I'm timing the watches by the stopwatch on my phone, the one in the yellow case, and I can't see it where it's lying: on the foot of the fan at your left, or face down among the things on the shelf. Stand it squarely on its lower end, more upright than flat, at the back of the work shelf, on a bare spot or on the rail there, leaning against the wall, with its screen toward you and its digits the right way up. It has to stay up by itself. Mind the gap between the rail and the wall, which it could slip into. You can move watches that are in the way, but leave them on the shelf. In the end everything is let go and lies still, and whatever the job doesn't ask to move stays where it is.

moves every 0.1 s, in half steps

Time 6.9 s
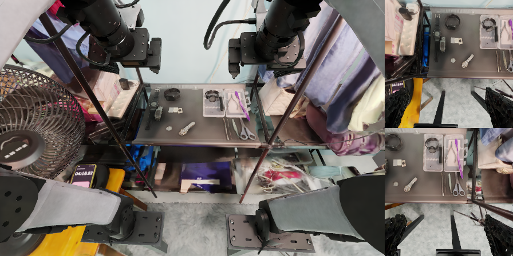C551 R535560339501590544600500497094 L467558343501587548600500497094

L482508484
L464518469503498497500
L448524450505498497500
L445516442512500495500
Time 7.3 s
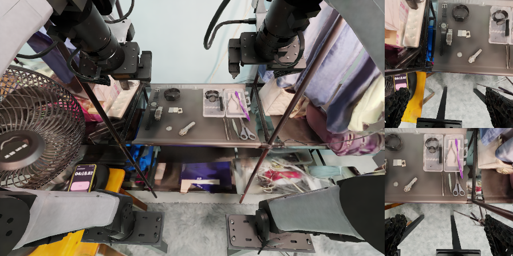C551 R535560339501590544600500497094 L460563337498589546600501502094

L456508449515504495500
L461514453514504496500
L463520455510504498500
L464522456510504498500
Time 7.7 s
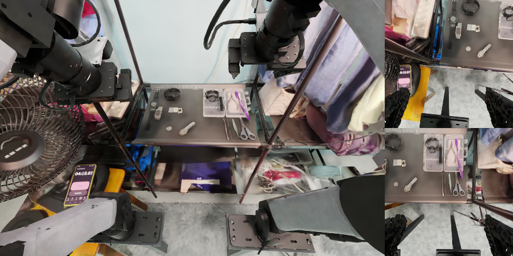C551 R535560339501590544600500497094 L451567327497587549600500506094

L464522453511504499500
L464524450511504502500
L468524451510504503500
L469526453510504506500
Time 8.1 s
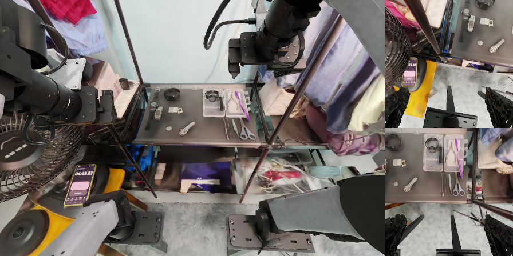C551 R535560339501590544600500497094 L442572317493586550599501513094

L469530453511504509500
L479524463509506508500
L479522466509506511500
L478526468506504511500
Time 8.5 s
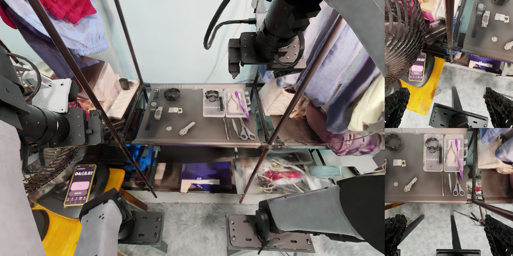C551 R535560339501590544600500497094 L435578309485584551598505520094

L470532461507500514500
L472530462507500516500
L472528468506504518500
L474526472504506517500
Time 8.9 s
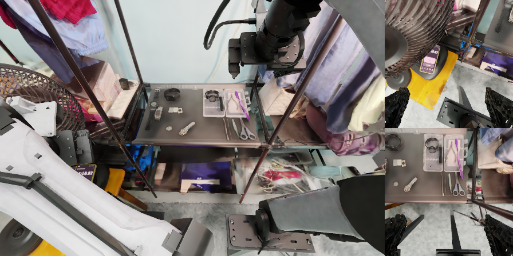C551 R535560339501590544600500497094 L428583301473583549594511532094

L468526473504508517500
L464526472505508515500
L461528469507510514500
L458530472509512511500
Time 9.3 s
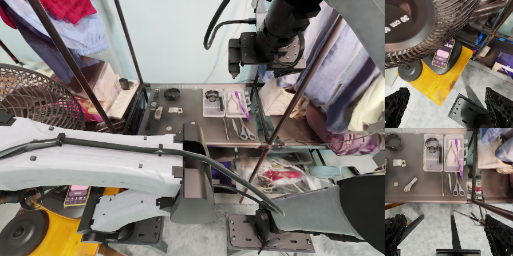C551 R535560339501590544600500497094 L419589291463582543589517542094

L467522483509516508500
L465522483513518509500
L457524476516514512500
L452530470519510508500
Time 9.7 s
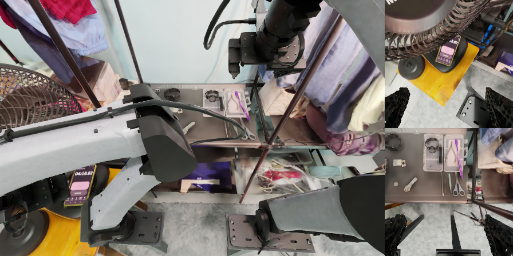C551 R535560339501590544600500497094 L412595284464581546589514544094

L452536470521512510500
L453538472522512514500
L455540472521510515500
L459546480521510515500
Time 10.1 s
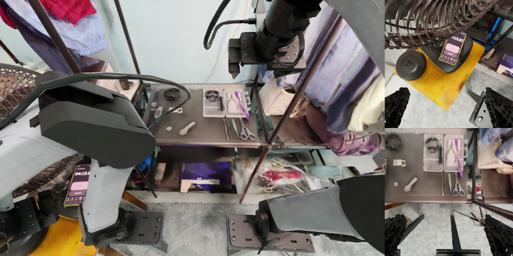C551 R535560339501590544600500497094 L406604277466578553589510544094

L456552486521512518500
L459554489521510518500
L460558497520510517500
L462562504518510518500
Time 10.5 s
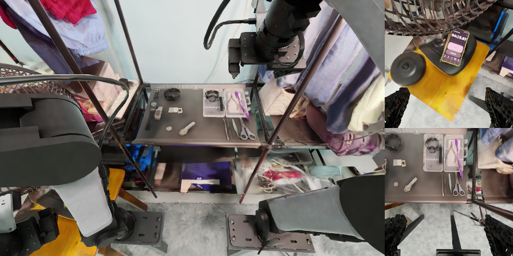C551 R535560339501590544600500497094 L401616274467573560591508540094

L465562513518510518500
L469564521517510517500
L470564529517512517500
L470558535517514517500
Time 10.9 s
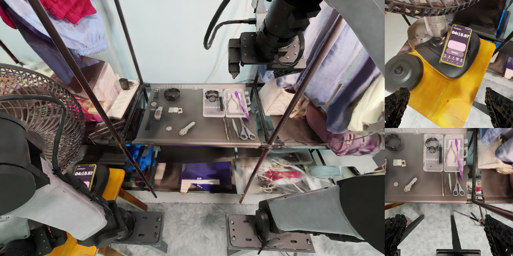C551 R535560339501590544600500497094 L398629275468568566593508536094

L473558543517516517500
L474558549517518517500
L479544546514516515500
L482540545514518515500
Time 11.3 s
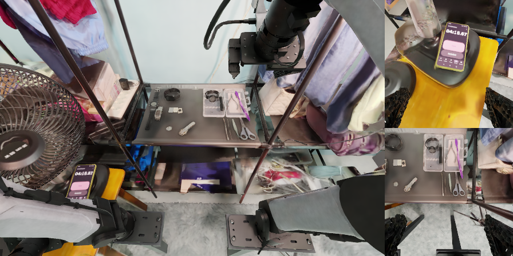C551 R535560339501590544600500497094 L395640281472565571596511527094

L483534544514516515500
L491530545515514510500
L492522543516514509500
L493514539515512507500
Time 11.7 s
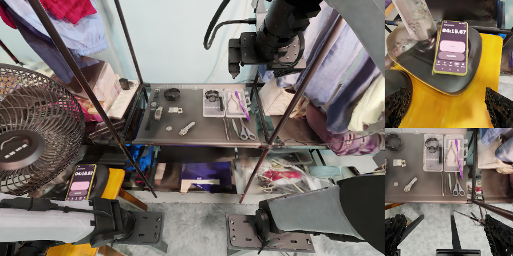C551 R535560339501590544600500497094 L393647285476563574597514519094

L497512537516510506500
L495506530515510505500
L495500525515506505500
L496496523513506503500
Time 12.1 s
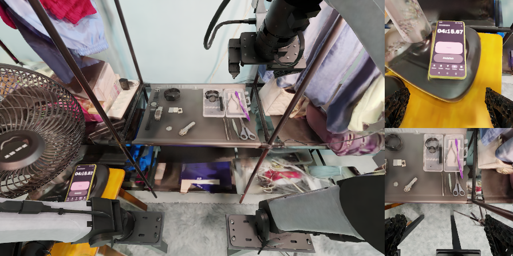C551 R535560339501590544600500497094 L393650288478562576598516515094

L495496525513506503500
L498500527514506502500
L498502527516508500500
L499500526516506500500
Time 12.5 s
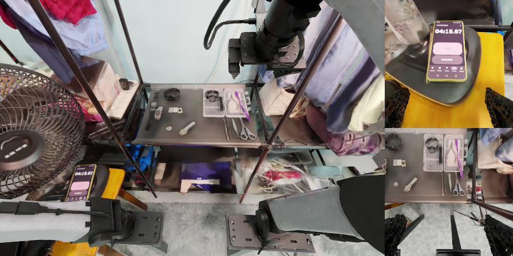C551 R535560339501590544600500497094 L393652290480561577598516512094

L499494520514504502500
L500488518513502500500
L501486517514502499500
L504486517513502498500
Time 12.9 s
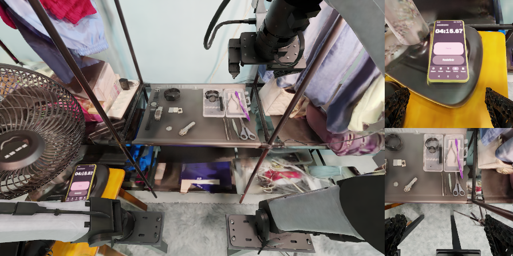C551 R535560339501590544600500497094 L392653290480561577598518512094

L504486517513502498500
L505490515513502498500
L506492511510500495500
L509496508507500495500
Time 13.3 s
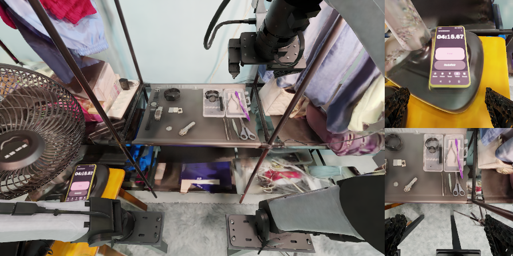C551 R535560339501590544600500497094 L391651292480557580598519512094

L509496505504500495500
L509498502
L507500501
L504500501
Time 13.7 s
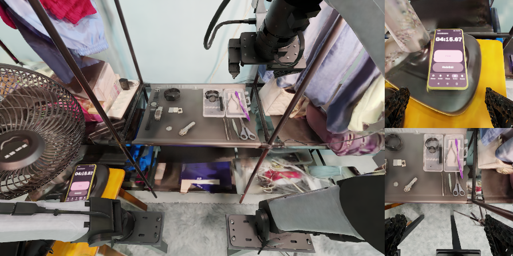C551 R535560339501590544600500497094 L392651292481556580598517512094

hold
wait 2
L498508517504502498500
L494512534508502499500
L489518546514502502500
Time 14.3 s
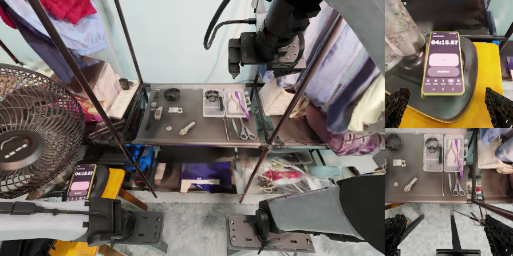C551 R535560339501590544600500497094 L393652295484555582598515510094

L479518543518500507500
L474514533518498507500
L472510526515496510500
L469506521512496510500
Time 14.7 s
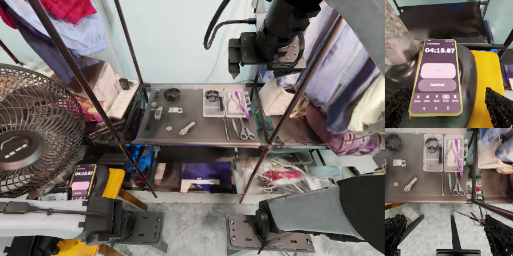C551 R535560339501590544600500497094 L394655302487548587599512509094

L467506517510496513500
L471506515509498511500
L472502508506498511500
L472502508504498511500
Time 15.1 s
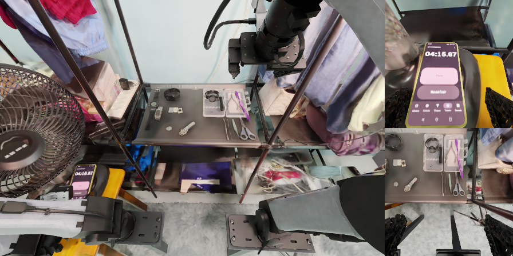C551 R535560339501590544600500497094 L393656305486544589599512509094

L474504509504496511500
L475508513502496510500
L479506509503496508500
L483500504501496508500
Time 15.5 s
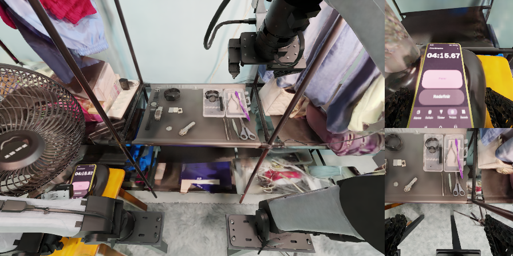C551 R535560339501590544600500497094 L391657306486543589599514510094

L484498500502496507500
L487498500502498507500
L487498500502498507500
L492498501500498506500
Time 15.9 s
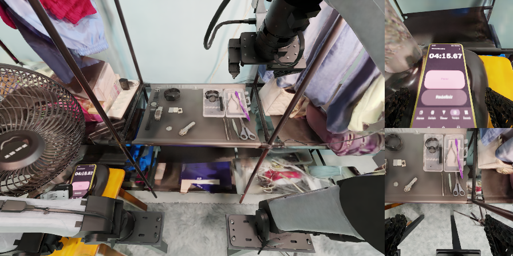C551 R535560339501590544600500497094 L390657306485543589598514510094

L493498499
L494500500
L496500499
hold
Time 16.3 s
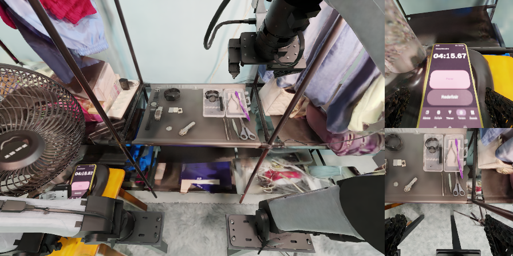C551 R535560339501590544600500497094 L388657306483542589598517511094

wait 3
L504502501
L507502504497500500500
L507502504
L503502503
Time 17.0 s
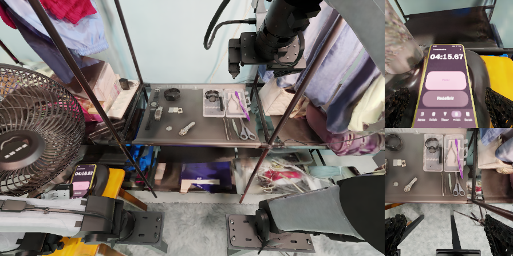C551 R535560339501590544600500497094 L390657307483542589598517511094

L496500499
L494502498
L494502498
L494502498
L496502499
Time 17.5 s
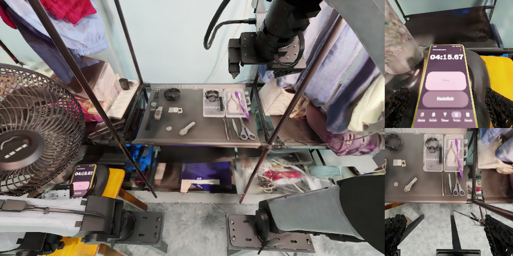C551 R535560339501590544600500497094 L390657307483542589598517511094

hold
L498510493490500499500
L498518490486500498500
L498518490486498498500
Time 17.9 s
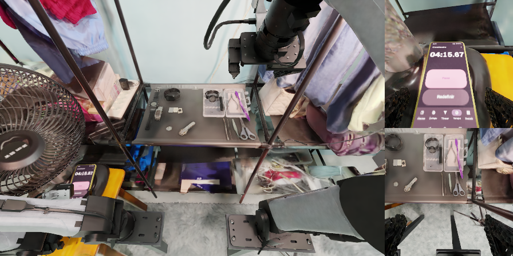C551 R535560339501590544600500497094 L390658306483545588598517511094

L501518490487500497500
L502518489486498498500
L500518487486500498500
L502518489486500498500
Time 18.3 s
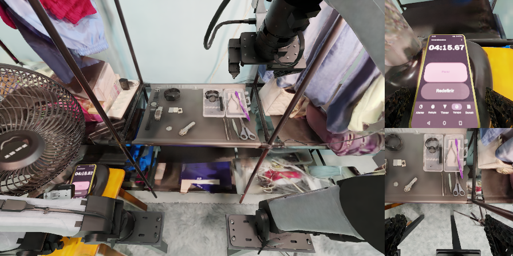C551 R535560339501590544600500497094 L390661305482549585598517511094

L500518487486500498500
L502514489489500498500
L502512491491500498500
L502508494494500498500
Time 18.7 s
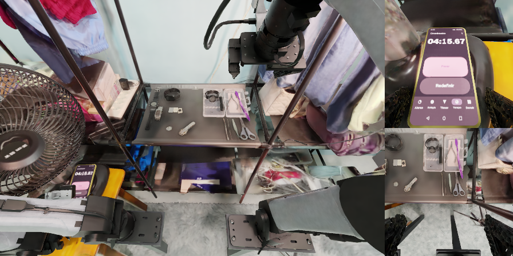C551 R535560339501590544600500497094 L390662304482553583598516510094

L502506494
L504504495
L503504497
L503504497
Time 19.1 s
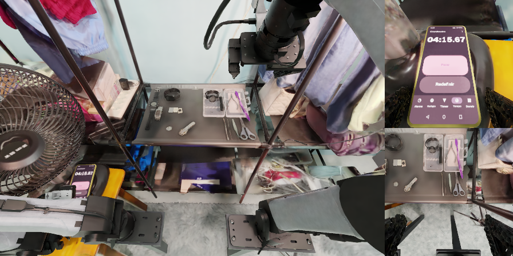C551 R535560339501590544600500497094 L389663304482554582598516510094

L503502497
hold
hold
hold
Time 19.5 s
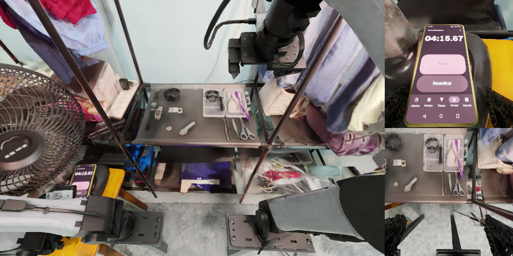C551 R535560339501590544600500497094 L390663304483555582598515510094

hold
hold
L496498499
L496498499
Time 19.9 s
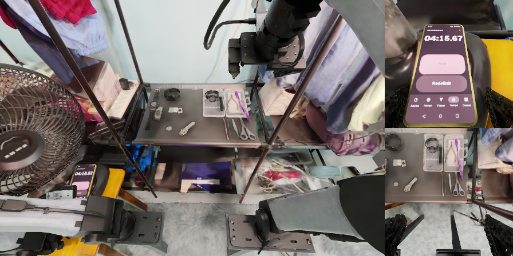C551 R535560339501590544600500497094 L390663304484555582598515510094

hold
hold
hold
L499498502499500502460
L499498502499500502460
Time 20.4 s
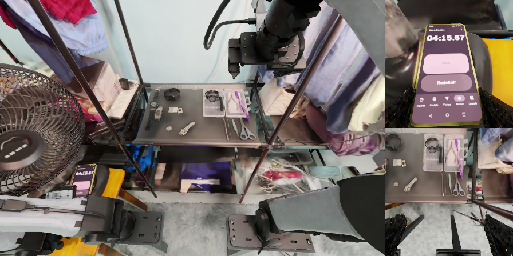C551 R535560339501590544600500497094 L390663304483555582598516509076

L500500500500500500460
L498498499500498500460
L500498500500498500460
L500492500
L500484500
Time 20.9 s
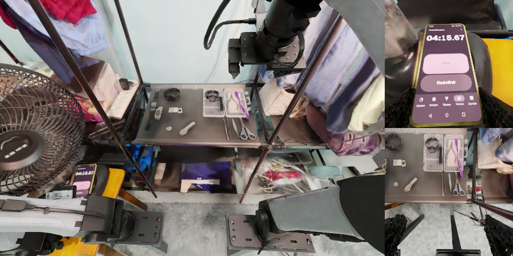C551 R535560339501590544600500497094 L390663304483555582598516509076

L496476499
L494470500
L497470503
L503470505507500498490
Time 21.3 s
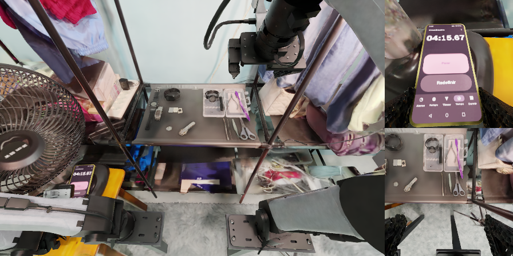C551 R535560339501590544600500497094 L389661303482558580598518509076

L506478508508500497490
L506482508508500497490
L506484508508500497490
L506484508508500497490
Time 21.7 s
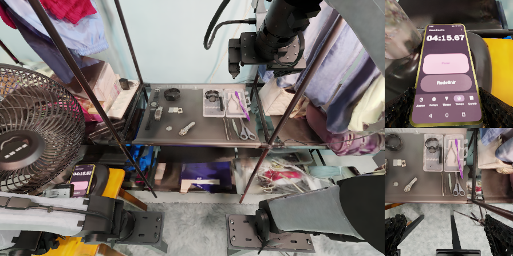C551 R535560339501590544600500497094 L389660303482558580598517509076

L503484508510500498490
L503484508510500498490
L503484508508500499490
L502486507508500499490
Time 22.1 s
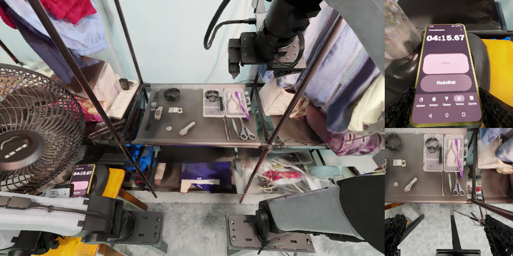C551 R535560339501590544600500497094 L390660303483558580598516509076

L501488508508500499490
L500492506507500501490
L499496504
hold
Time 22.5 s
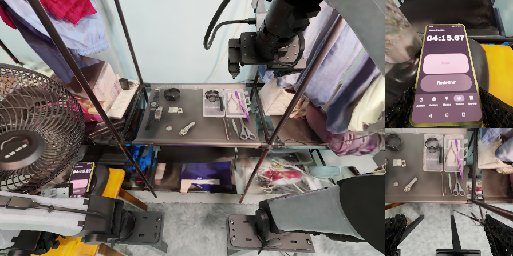C551 R535560339501590544600500497094 L390658304483555582598516510077

hold
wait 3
L502492486
L504482471498500499490
L511468454500498494490
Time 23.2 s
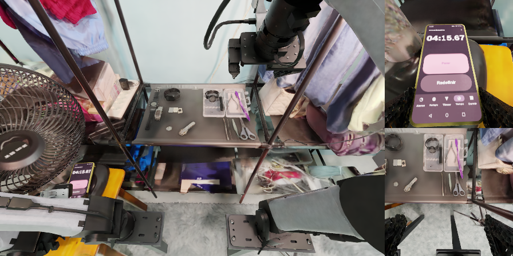C551 R535560339501590544600500497094 L391657302483555582598514511077

L511456438501498493490
L521444436499496489490
L535440441497494485490
L544450461497496482490
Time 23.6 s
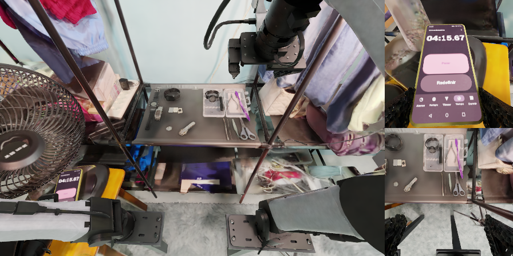C551 R535560339501590544600500497094 L389648291476555580597514519077

L547452461491494479490
L549452458484490476490
L549450450480486475490
L547448445475486474490
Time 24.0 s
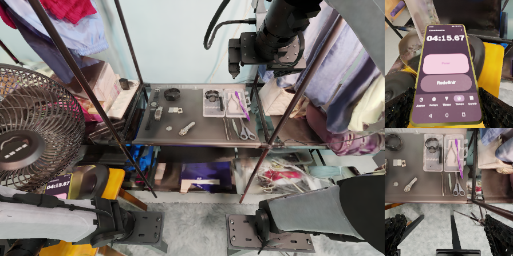C551 R535560339501590544600500497094 L391638283470561574595514526077

L548452444475484468490
L547458448476486466490
L540452445472484468490
L535446441469484468490
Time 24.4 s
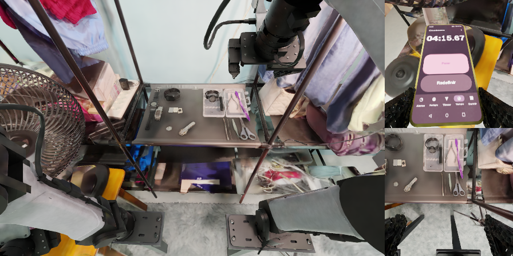C551 R535560339501590544600500497094 L394630275468571563593512534077

L534450445471484470490
L537444445471482470490
L543442447469480468490
L542446454471482470490
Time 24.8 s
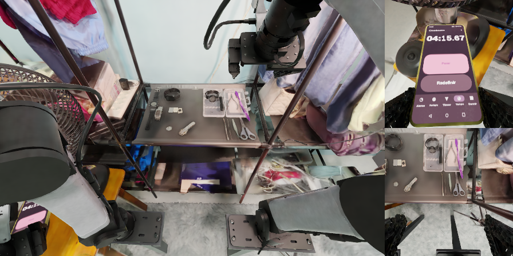C551 R535560339501590544600500497094 L395620267467580549591512541077

L546440458468478470490
L554436462466474469490
L551446468471476472490
L558444479469472471490
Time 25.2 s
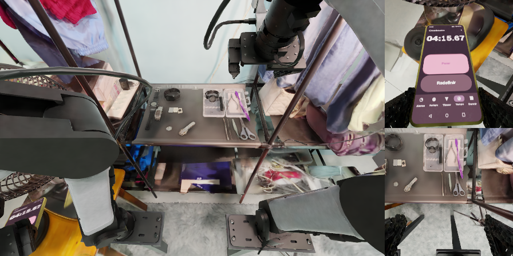C551 R535560339501590544600500497094 L399611263467588535586513549077

L567444489469466468490
L580450508471460467490
L585456523472454468490
L570476513479460472490
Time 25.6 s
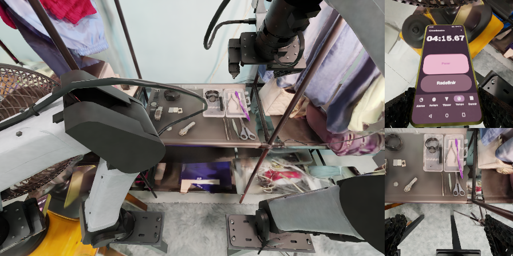C551 R535560339501590544600500497094 L408603268471593522580511560077

L569492515485460471490
L568504519485458471490
L570510532485462474490
L574516537488462477490
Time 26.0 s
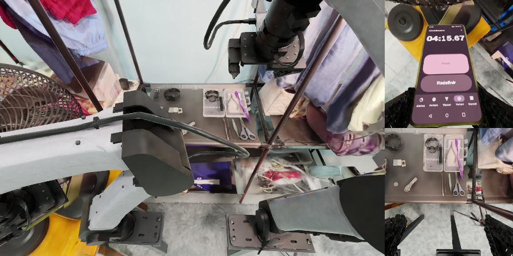C551 R535560339501590544600500497094 L417603278477595520573503568077

L570518529491462477490
L562516527491464479490
R491504513502504507500 L554504523492470482490
R479510527504506517500 L549496523492474488490
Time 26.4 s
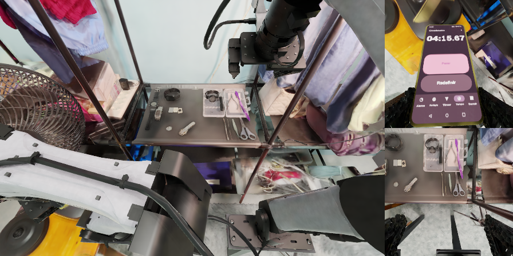C551 R535560340501590545600500497094 L428604289487596524570492571077

R465518549506512529500 L543484521494480492490
R451524566507516541500 L540474521495484496490
R442522577508518549500 L534460522498486499490
R441518581510520553500 L529448528502488501490
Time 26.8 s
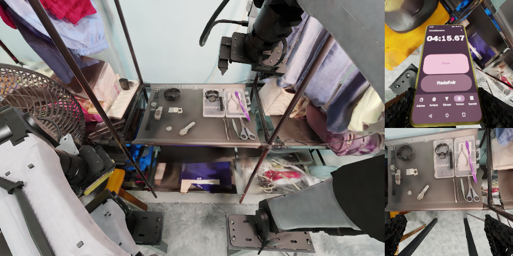C551 R529565348490588546598516491094 L441602296500596527573482566077

R458508561510514540500 L504454517502484507490
R459504557510514540500 L502454523505482507490
R458502559509512542500 L506452529506484505490
R462504554507512538500 L508452533508494507490
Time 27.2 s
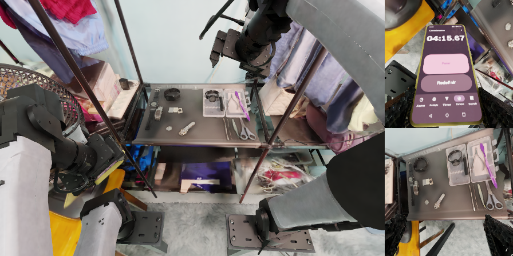C551 R523567355478584550593533485094 L448597300507595530573474563077

R462506554504510538500 L509450542512490505490
R461506551505510541500 L511450552514486502490
R464504551505510541500 L516446564520490501490
R464504551503510542500 L519442579525486498490
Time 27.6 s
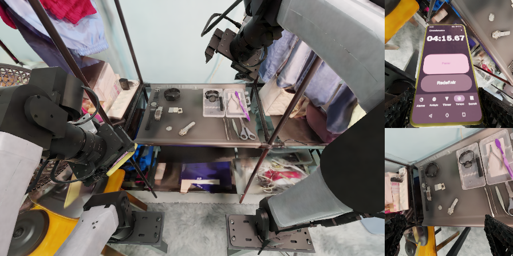C551 R519570362467579551585548480094 L456593303516594530572468561077

R461502551505508544500 L520440594531480495490
R461500551505506541500 L522440600533480492490
R463500550503506542500 L525438609538478490490
R463498550503506542500 L529436614540478487490
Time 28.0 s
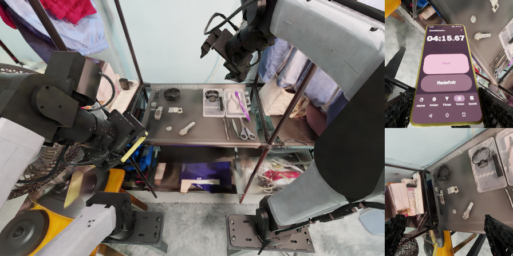C551 R514572368456573553575562476094 L463589311523591535566459562077

R467498545502504544500 L532434617541478486490
R466498542502502544500 L531430624543476484490
R468496541502502544500 L534428629544476482490
R467496538502500544500 L534426629545476481490
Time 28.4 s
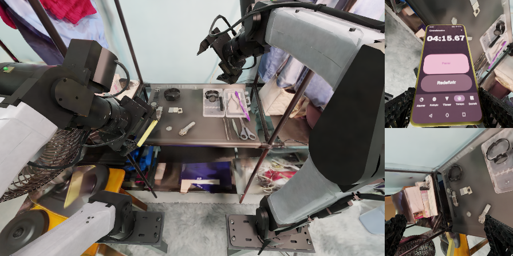C551 R510574373446565553562574473094 L471587321531586541557449564077

R469494536502498544500 L536424633547474479490
R470492535499498544500 L536422636549472476490
R473492532500496543500 L534422635548474478490
R474492528499494544500 L533424636549472476490
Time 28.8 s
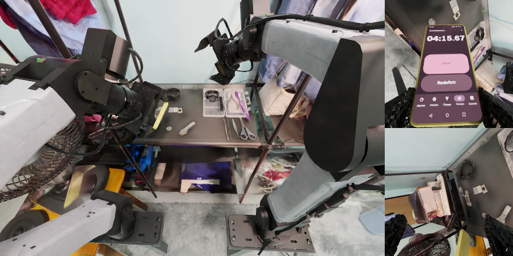C551 R507575377435555553547583471094 L478584333537578550544438565077

R475494523498494546500 L533426636551472475490
R477492520498492543500 L531430630549472476490
R476492516496490544500 L530436631548470475490
R475492513495486546500 L530434634549468474490
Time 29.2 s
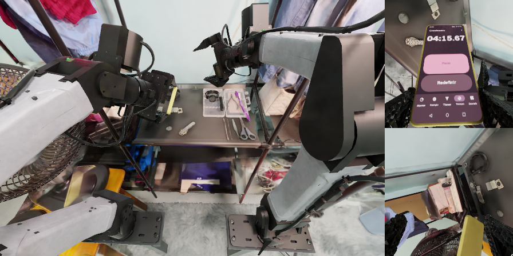C551 R504577380425544550531589467094 L485582345543569559530428563076

R481492510496488539500 L519434619547470479490
R485494503495484540500 L516432617548470481490
R487492497495484540500 L513430611550468482490
R488492495496484536500 L509434606547468485490
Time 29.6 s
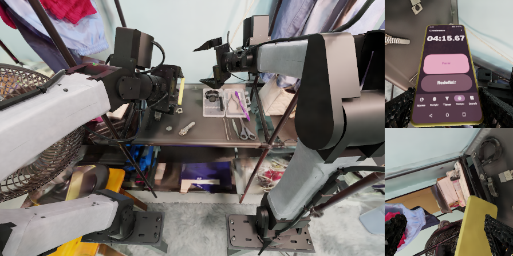C551 R502579380417532545516592464094 L490583355546561565517422560076

R489496491494482534500 L506438597546468487490
R490494487494480532500 L501434591546470487490
R495496485494480529500 L498432585546470489490
R496496486495482525500 L496432578545472491490
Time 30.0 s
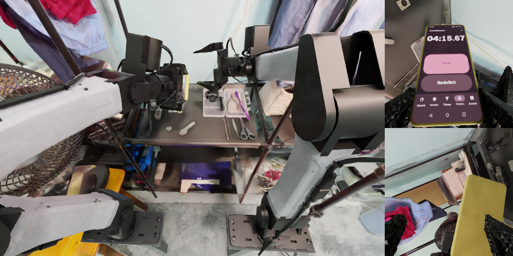C551 R501580379410523538506591460094 L494584360546555570510419557076

R496494489498486517500 L491432569542474494490
R498496487500486516500 L489434565539474494490
R499500486498486514500 L491436563538474496490
R502506486495486515500 L493438563538474496490
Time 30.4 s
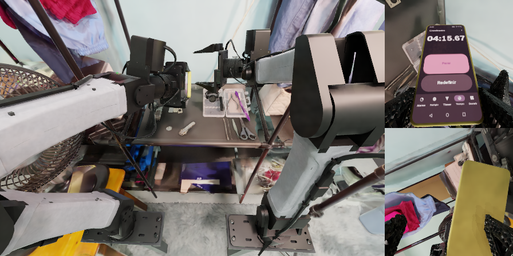C551 R500579378408518534502591459094 L495583363545551573506417555076

R503508484494486513500 L495442561536474494490
R502506486495488512500 L490440560536474494490
R502502489498490509500 L486436556535476496490
R502500491499492507500 L481434552535476499490
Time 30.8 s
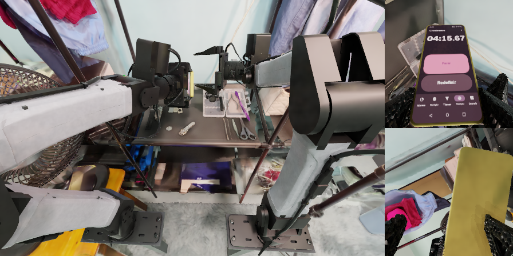C551 R500580377406514531500590457094 L497584365545549575503416554076

R502502494499494504500 L482432548535478499490
R504504495499494504500 L481434547534478500490
R504506495499496504500 L482436545533478499490
R504506495 L482440542530480499490
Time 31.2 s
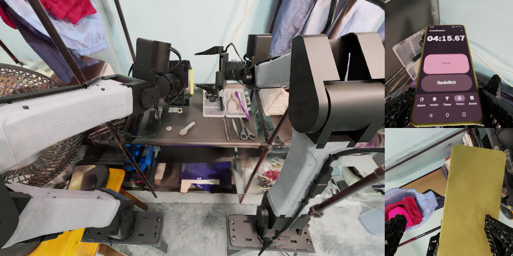C551 R501580376405513529499590457094 L496583367543546577502414551076

R501502496 L483446538527482499490
L485450532524484500490
L489456525520488499490
L492464519517492499490
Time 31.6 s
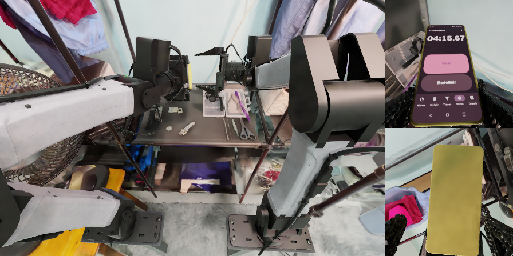C551 R501580376405512528498590457094 L495579370538541583499410544076

L495472512511496499490
L499482507506500500490
L500488503
L502492501
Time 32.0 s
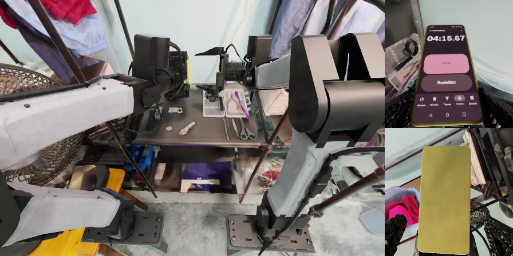C551 R501580376405512528498590457094 L494576371537537585498409540076

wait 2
L500506497
L500506497
L503506497
L503506497
L503506497
L500504497
L501504498
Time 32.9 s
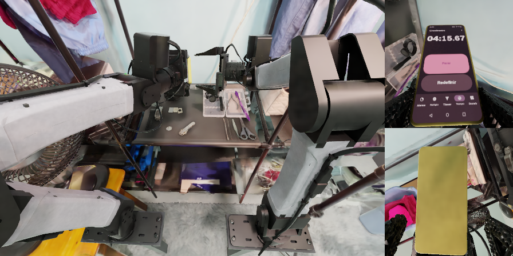C551 R501580376405512528498590457094 L494575371537537585498408540076

L508506494
L518504489500504500490
L523504485499506502490
L529504485499508502490
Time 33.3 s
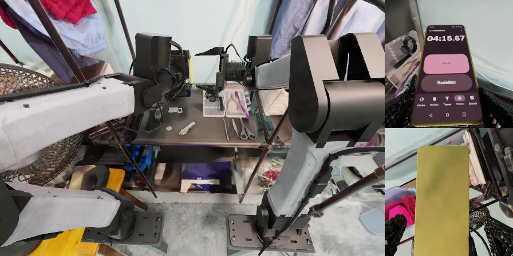C551 R501580376405512528498590457094 L497575370539537584499408540076

L523506485499506502490
L518504489499506502490
L516504490
L518504489499506502490
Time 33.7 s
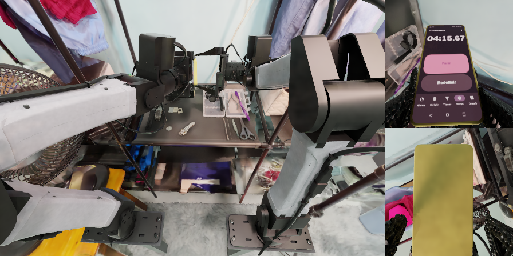C551 R501580376405512528498590457094 L499575369541537583501408540076

L518504489
L515504489
L515504489499504502490
L512504492
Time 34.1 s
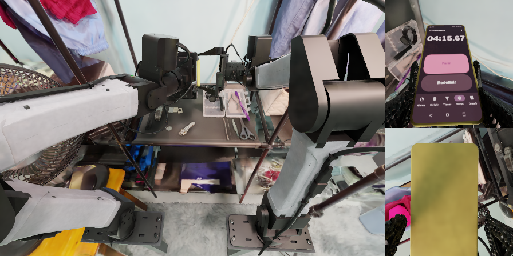C551 R501580376405512528498590457094 L502575368544537582502408540076

L507504495
L503504497
L503504497
L503504497
L503504497
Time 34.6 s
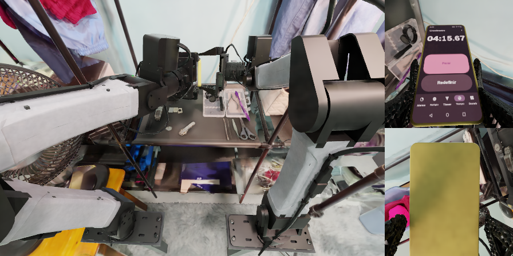C551 R501580376405512528498590457094 L502575367544537582502408540076

L500504497
L498504499
hold
hold
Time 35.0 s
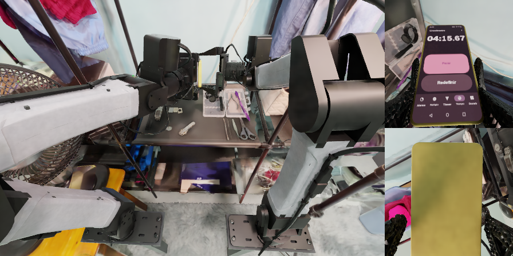C551 R501580376405512528498590457094 L503576367544537582502409540076

hold
hold
R500500500498500499460
R500500500500500500460
R500498500500500500460
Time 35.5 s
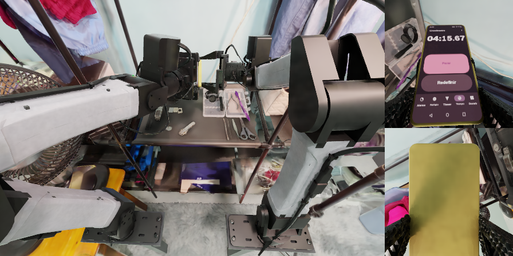C551 R501580376405512528498590456076 L503576367544537582502408540076

R500498500501498498460
R500498500501498498460
hold
R500496503
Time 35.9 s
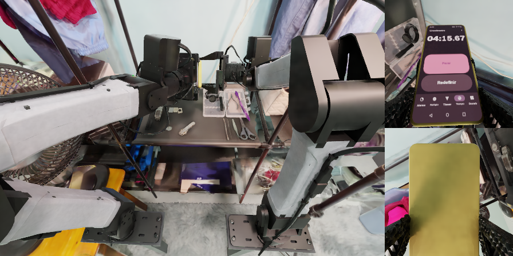C551 R501581375405513528499589455076 L503576367544538581502409541076

R500494503
R500492503
R500492503
R500494503
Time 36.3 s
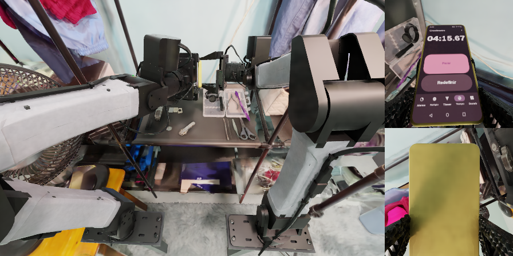C551 R501581375405513528499589455076 L503576367544538581501409541076

R500494503
R500494503
R500494503
hold
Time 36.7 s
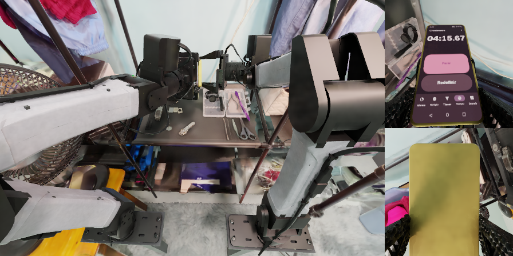C551 R501580376405513528499590456076 L503575367544537582501409540076

hold
L500504497
L500504497
L500504497499500502518
L500504497499500502518
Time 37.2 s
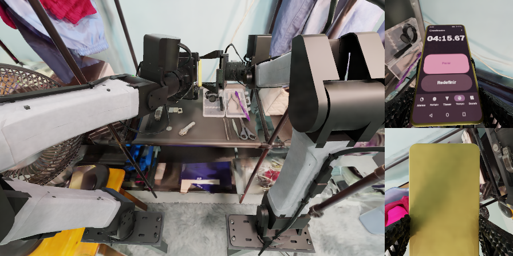C551 R501581376405513528499590456076 L503575367544537582503408540085

L500504497499500502517
R498494499 L500504497497498495500
R497490497 L500504497495498493500
R497490497 L500504497495498493500
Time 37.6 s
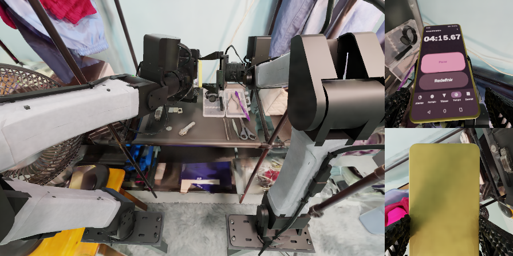C551 R501581376405513528499589455076 L503575367544537582505408538093

R497490497 L492504503495494493500
R497490497 L484504507495492493500
R497490497 L469504515497488495500
R497492497 L455504522497486497500
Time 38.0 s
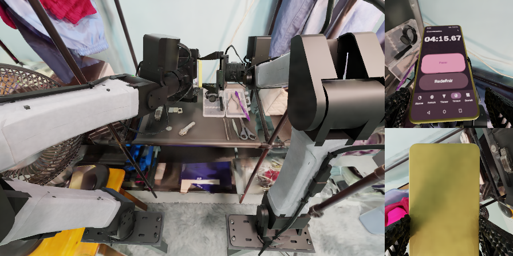C551 R501581376405513528499589455076 L501575368543537582503408539093

R497492497 L442504527497482497500
R498492496 L436504529497480497500
R500494497 L453514533498494493500
R500494497 L468526541498508490500
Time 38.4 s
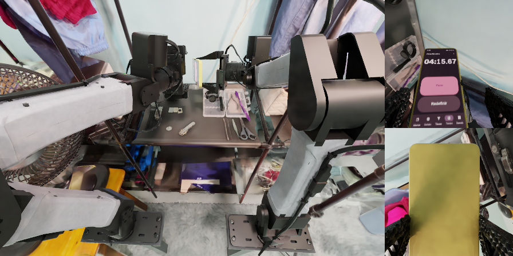C551 R501581376405513528499590456076 L492575373536535586498408539093

R500494497 L486532538497526485500
R500494497 L504544532495540485500
R500496497 L513540522496550483500
R500496497 L520532514499556480500
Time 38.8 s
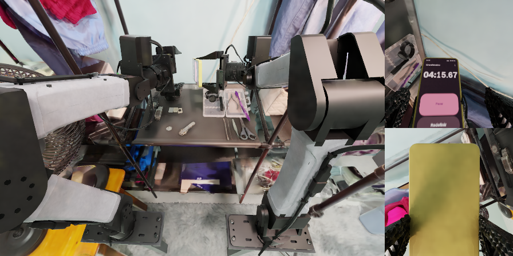C551 R501581376405513528499590456076 L489579379550534580495409541093

R500496497 L522524511501558480500
R500496497 L525514511503560479500
L526504509505560478500
L522496508507560477500
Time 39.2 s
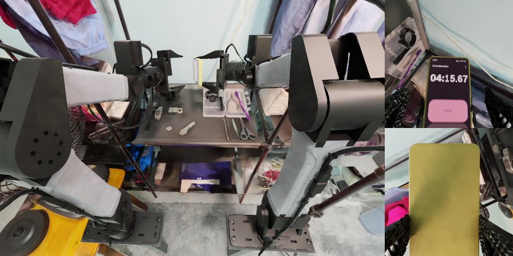C551 R501580376405513528499590457076 L490583382570528565496410544093

L520498504507558477500
L518502500504558477500
L520504499503552479500
L518506497503548481500
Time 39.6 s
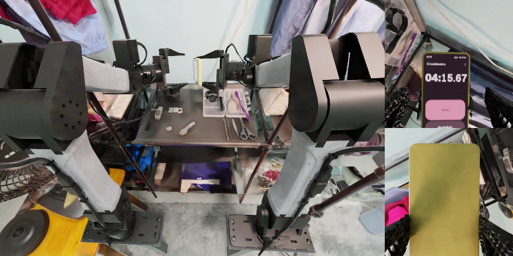C551 R501580376405513528499590457076 L493583384586519548496410543093

L514506496502540486500
L507508495501528490500
L500510494500518494500
L497512495498510496500
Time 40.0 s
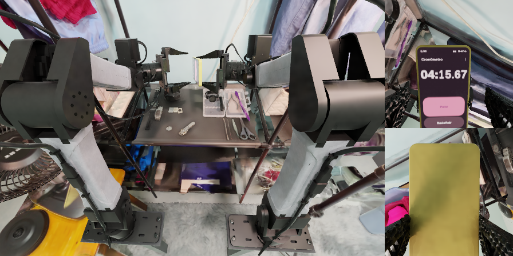C551 R501580376405513528499590457076 L495582384592514538497409542093

L496514499497508497500
L493516502497506497500
L493518502494506498500
L495516503496504499500
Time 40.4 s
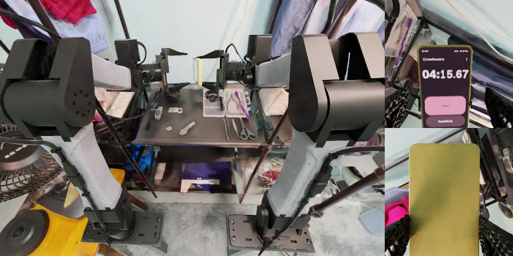C551 R501580376405513528499590457076 L495583384592514536497409542093

L497510500
L498504499
L500504500
L500504500
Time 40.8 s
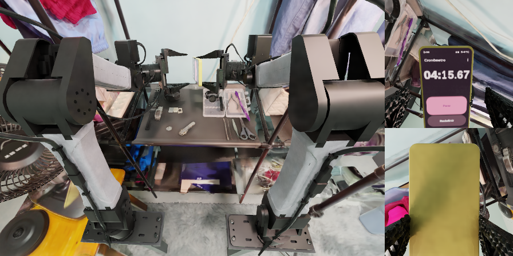C551 R501580376405513528499590457076 L495583384593513534498409541093

L500506500
L500506500
L500506500
L500506500
L498504499
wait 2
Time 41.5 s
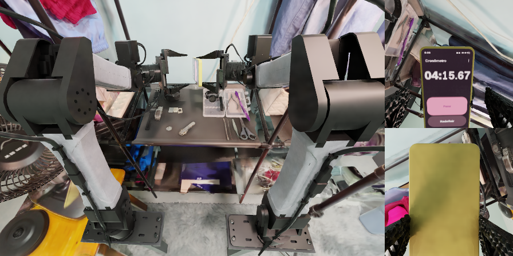C551 R501580376405513528499590456076 L495584384593514534498409542093

hold
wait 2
R493500496
R482500493500496500490
R475500489500494500490
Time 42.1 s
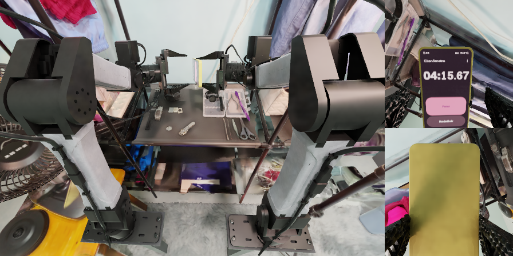C551 R501581376405513528499590456076 L495584384593514534498410543093

R471496488502492501490
R471496488502492501490
R475496489502494501490
R478498492
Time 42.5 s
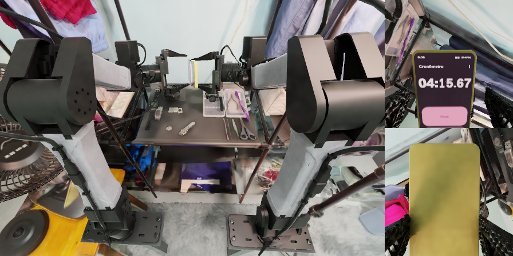C551 R497581374404512525500590456076 L495584384593514534498410543093

R477498490500494500490
R480498493
R481496494
R482496493501496498490
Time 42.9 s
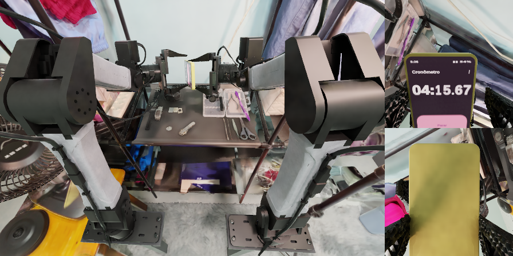C551 R495581373403512523501590456076 L495584384593514534498410543093

R485496495
R490496497
R493496499
R494496500
R494496500
R493496499
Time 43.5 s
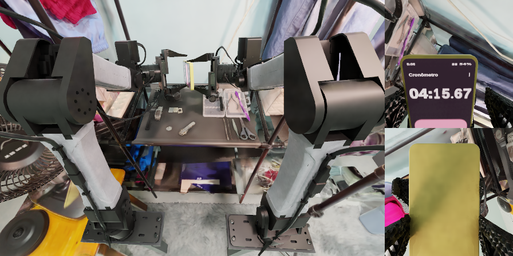C551 R494581372403512522501589455076 L495584384593514534498410543093

R494496500
R496496502
R496494502
R497494503
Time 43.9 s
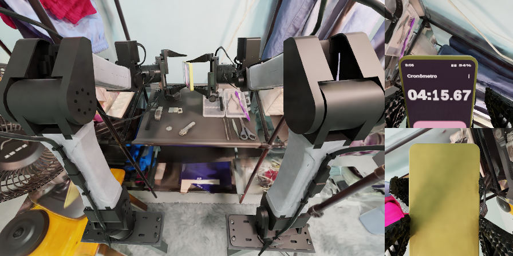C551 R493581372403513521502590456076 L495584384593514534498410543093

R499494502
R500496503
R500496503
R502496504
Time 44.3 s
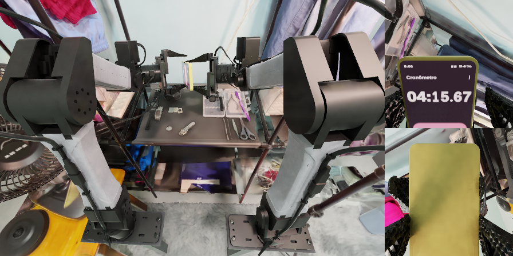C551 R493581372403513521502589455076 L495584384593514534498410543093

R502496504 L502500501500500500460
R502496504 L502500501500500500460
R502506501 L502496501503500500460
R502506501 L502496501503500500460
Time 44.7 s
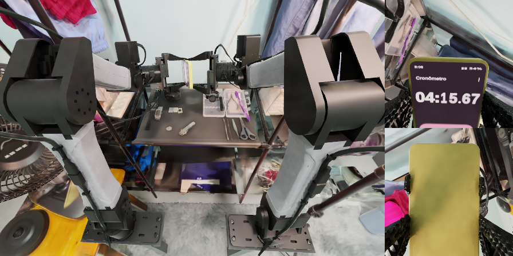C551 R493580372403512521502590457076 L495584383593514534497410544076

R502506501 L502496501503500500460
R502508501 L500496503
R502508501 L500496503
R502506501 L500496503
R502506501 L500496503
R502506501 L500496503
R503506500 L500496503
R503506500 L500496503
R501506498
R501508498
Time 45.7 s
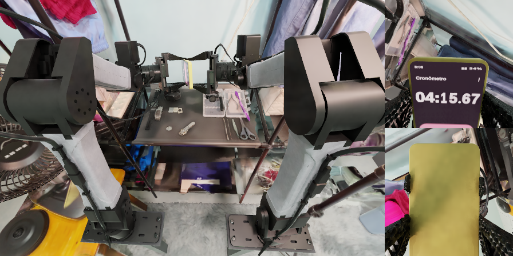C551 R493579372403512521502591458076 L495584384593514534497410543076

R501508498
R501508498
R501508498
R501508498
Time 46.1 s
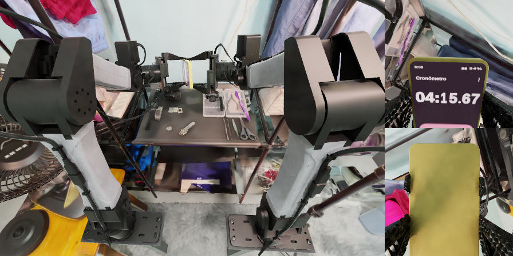C551 R493579372403512521502591458076 L495584384593514534498410543076

R501508498496500502519
R501508498496500502519
R501508498494500500517
hold
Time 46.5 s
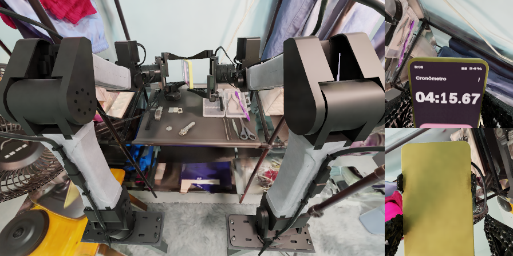C551 R493581372403512521502589455093 L494584384592514536498409542076

R499496504 L501500496
R499496504 L501500496
R509496508503502500500 L501500496
R518496513503504500500 L501500496
R533496520503508500500 L501500496
R546496526503512500500 L503500497
R562496532503516500500 L503500497542508515490
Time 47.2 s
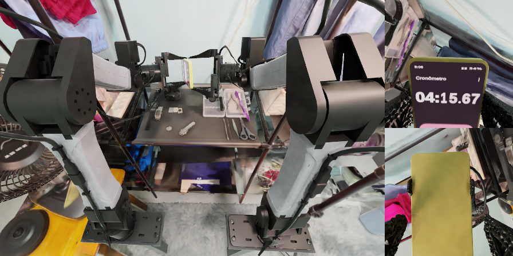C551 R498581374404512525500589455093 L494584384592514536498409541076

R568496532503518500500 L503500497586514532490
R560490522509520489500 L501500496624520546490
R549484510514522478500 L500500497646522554490
R534478500519522466500 L500500497656524558490
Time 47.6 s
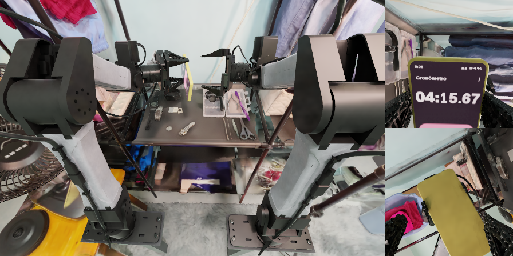C551 R506582377407515534498589455093 L494584384592514535515401500076

R526468494525522458500 L501500496662526560490
R525472492525520453500 L503500497664526561490
R523486491520520449500 L503500497665526563490
R523496488516516445500 L501498517621516546490
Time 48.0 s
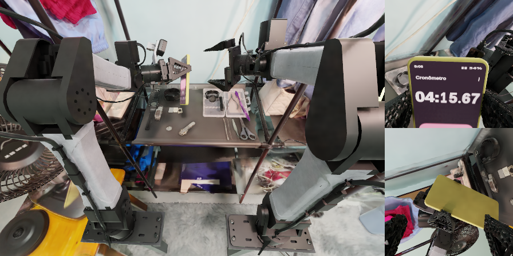C551 R510576376417530548514593466093 L495583384592515535537442427076

R521496484514514444500 L501498535577506530490
R518492479514508441500 L503496564544490519490
R517490475514506441500 L503496582529476515490
R521488473512502439500 L507496590525462514490
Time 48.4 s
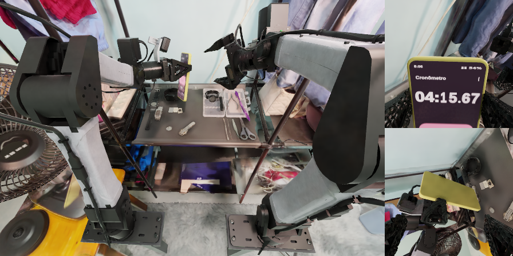C551 R513575373430547554536588470093 L495584392590515541544464418076

R520490470510500440500 L508496592525452514490
R525488468508498438500 L506496592524446512490
R524488466507496437500 L500492598522442511490
R527488462505492439500 L493488600522438511490
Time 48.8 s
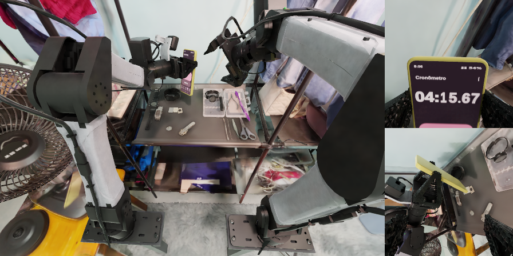C551 R515573370445562556559576473093 L498586403579518559562473426076

R530486459504490437500 L491484600523436510490
R532486456502488439500 L487482595523436510490
R532484454501488438500 L487482592525434508490
R533484452500486439500 L484480586525434508490
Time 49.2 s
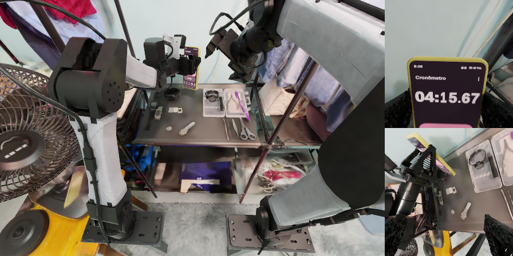C551 R518571365460574554578558477093 L499589414560519577580481442076

R535482451500484439500 L481476581526434509490
R539482449497482439500 L477474575528432508490
R540482447497482439500 L474470570529432509490
R542480441494480439500 L472470563530432508490
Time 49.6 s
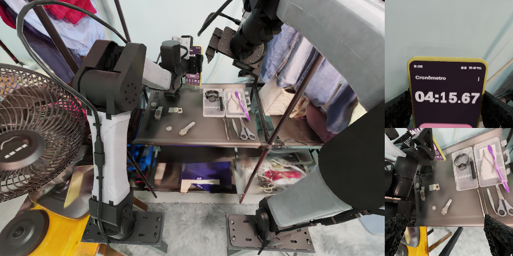C551 R521568360477583551592536484093 L500593424538517591593489464076

R546480437491478440500 L470470556531432510490
R554474428490480444500 L468480552529438509490
R561472420492480448500 L468492546528444508490
R548480435493486462500 L467484532525458505490
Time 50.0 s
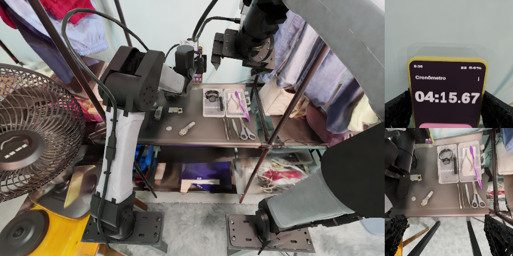C551 R526565353491588547598515491093 L500596431517512598598495483076

R543480437495488469500 L470494516516468506490
R540480445495490475500 L474494506510478506490
R532484454496492480500 L482484503512484505490
R531484458497492485500 L487494502509488505490
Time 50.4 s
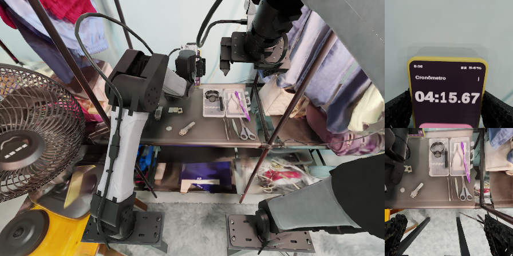C551 R531563345498589545600505495093 L497601432508513599600498492076

R530484462499494489500 L489502501507490504490
R527486465498496490500 L490506499506490505490
R523490473498498490500 L490506499506490505490
R518496482497498492500 L490502499506490505490
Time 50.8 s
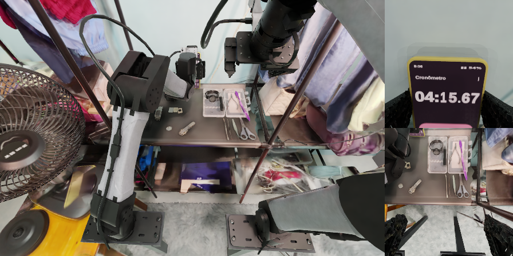C551 R533561341499589545600503498093 L497604432508515599600498492076

R515498489498498493500 L491502498506490505490
R513496490498500493500 L490500497506490505490
R513496490498500493500 L490504497503490505490
R513498490498500493500 L490506497503492505490
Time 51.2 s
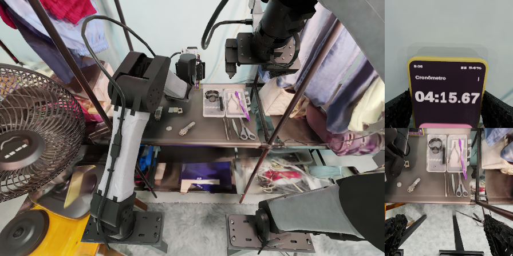C551 R534561340499590544600502498093 L497605432507516598600499493076

R511496494 L490506497503492505490
R508494497 L491506495503492505490
R504494498 L491504495503492505490
R503496500 L491502495503492505490
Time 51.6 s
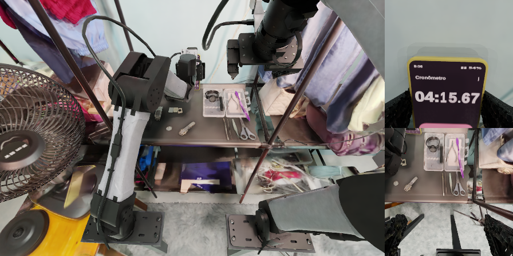C551 R535561339501590544600499498093 L497606432507516598600499493076

L491502495503492505490
L491502495503492505490
L493502496505492504490
L495500496505494504490
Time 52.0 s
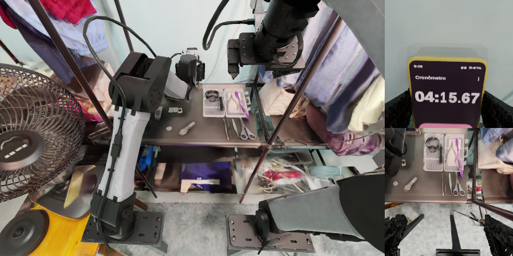C551 R535561339502590544600499498093 L496606432505516599600501495076

L497500497
L496500499
hold
hold
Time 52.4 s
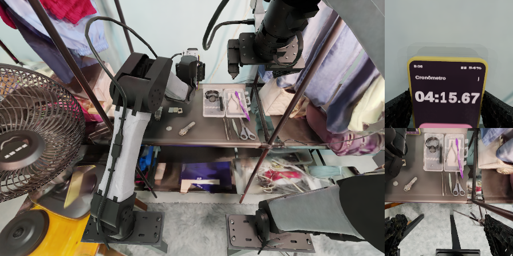C551 R535561339502590544600499498093 L496606432503514599600502496076

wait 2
L499508502
L499512502
L499512502
L500512500
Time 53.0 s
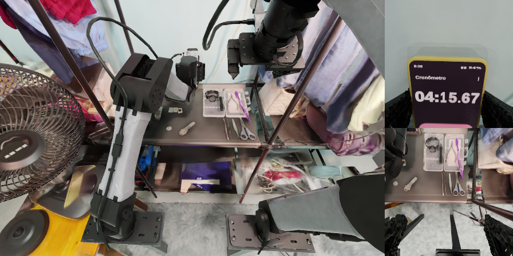C551 R535561339502590544600499498093 L496606432503513599600502497076

L500512500
L498512499
L498512499
L498512499
L500512500
L500512500
L500512500
L500512500
L500510500
L500512500
L500512500
L500508500
L498504499
L500502500497502500519
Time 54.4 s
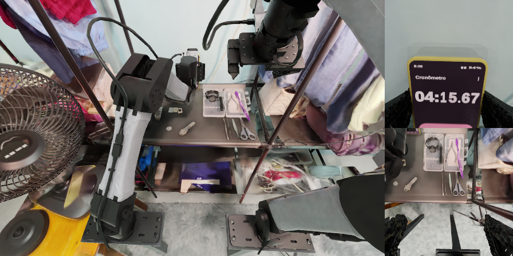C551 R535561339502590544600499498093 L496606432503512599600501497076

L500504500497500500519
L501504498497500500517
hold
hold
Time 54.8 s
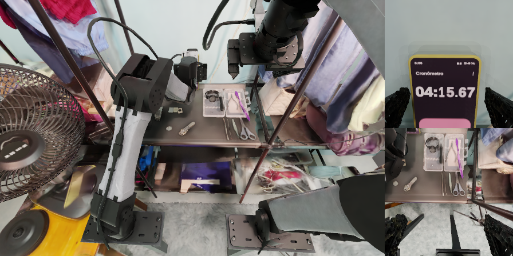C551 R535561339502590544600499498093 L496606432503512599600501497093

hold
L505500497497504500500
L510500495497508500500
L509500487497510500500
L510498477497512500500
L509488465500512500500
L508464460504514498500
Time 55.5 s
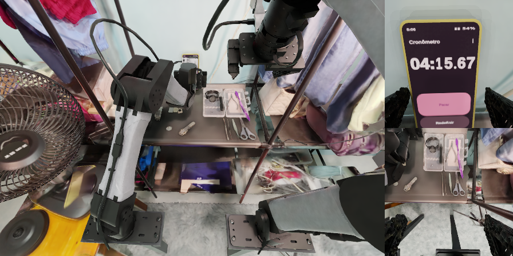C551 R535561339502590544600499498093 L496614428506519598600503493093

L505430449511508496500
L505396441519502493500
L502366436523496491500
L505358430523492491500
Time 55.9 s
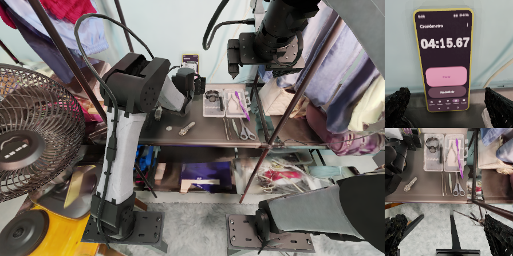C551 R535561339502590544600499498093 L495615418508523597599504491093

L502362433521490491500
L493368441519488493500
L489396464516490493500
L490426481512492495500
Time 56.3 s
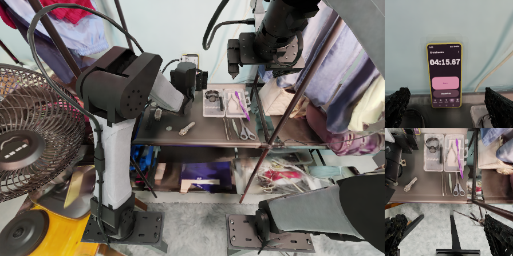C551 R535561340502590544600499498093 L496600409506517598600504494093

L494450492510494495500
L495460493507496495500
L497460492507496495500
L498460493507496495500
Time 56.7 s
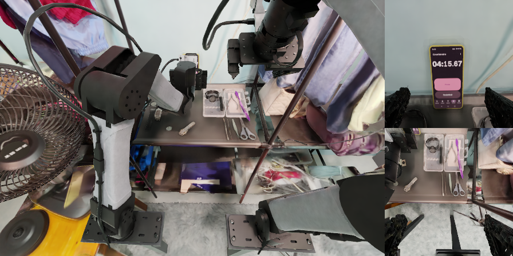C551 R535561340502590544600499498093 L495600409504517598600504495093

L500462494507498495500
L501468496505498497500
L500484497
hold
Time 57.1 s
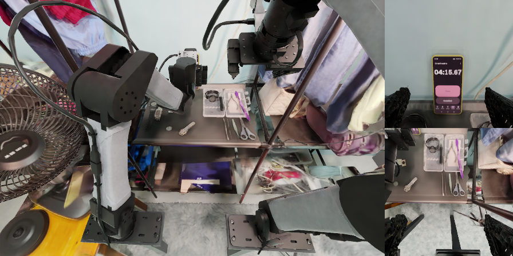C551 R535561340502590544600499498093 L495594408503513599600502497093

L500506500
L500506500
L500506500
L500506500
L500504500
L500504500
L500506500
L500504500
L500504500
hold
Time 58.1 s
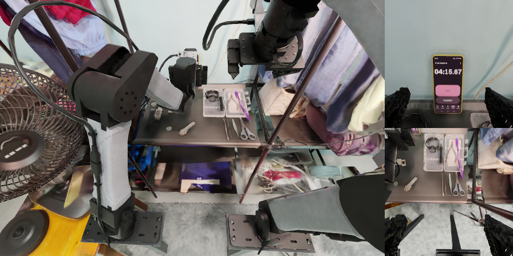C551 R535561339502590544600499498093 L495594408503513599600502497093

hold
hold
hold
hold
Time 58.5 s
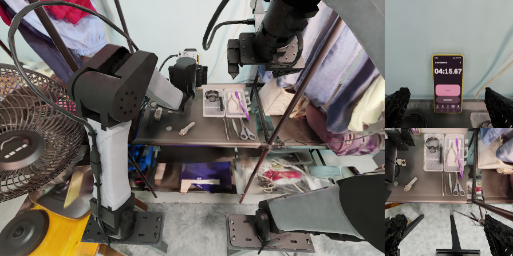C551 R535561339502590544600499498093 L495595408503514599600502497093

hold
hold
hold
hold
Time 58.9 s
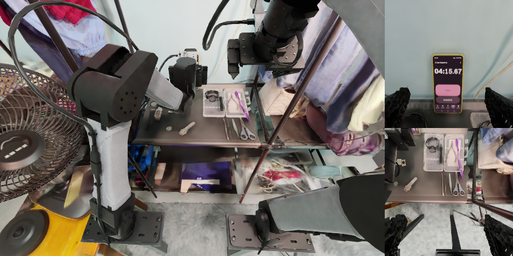C551 R535561339502590544600499498093 L495595408503514599600502497093

hold
hold
hold
hold
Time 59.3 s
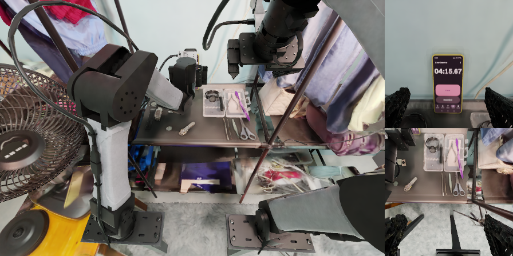C551 R535561339502590544600499498093 L495595408503514599600502497093

done
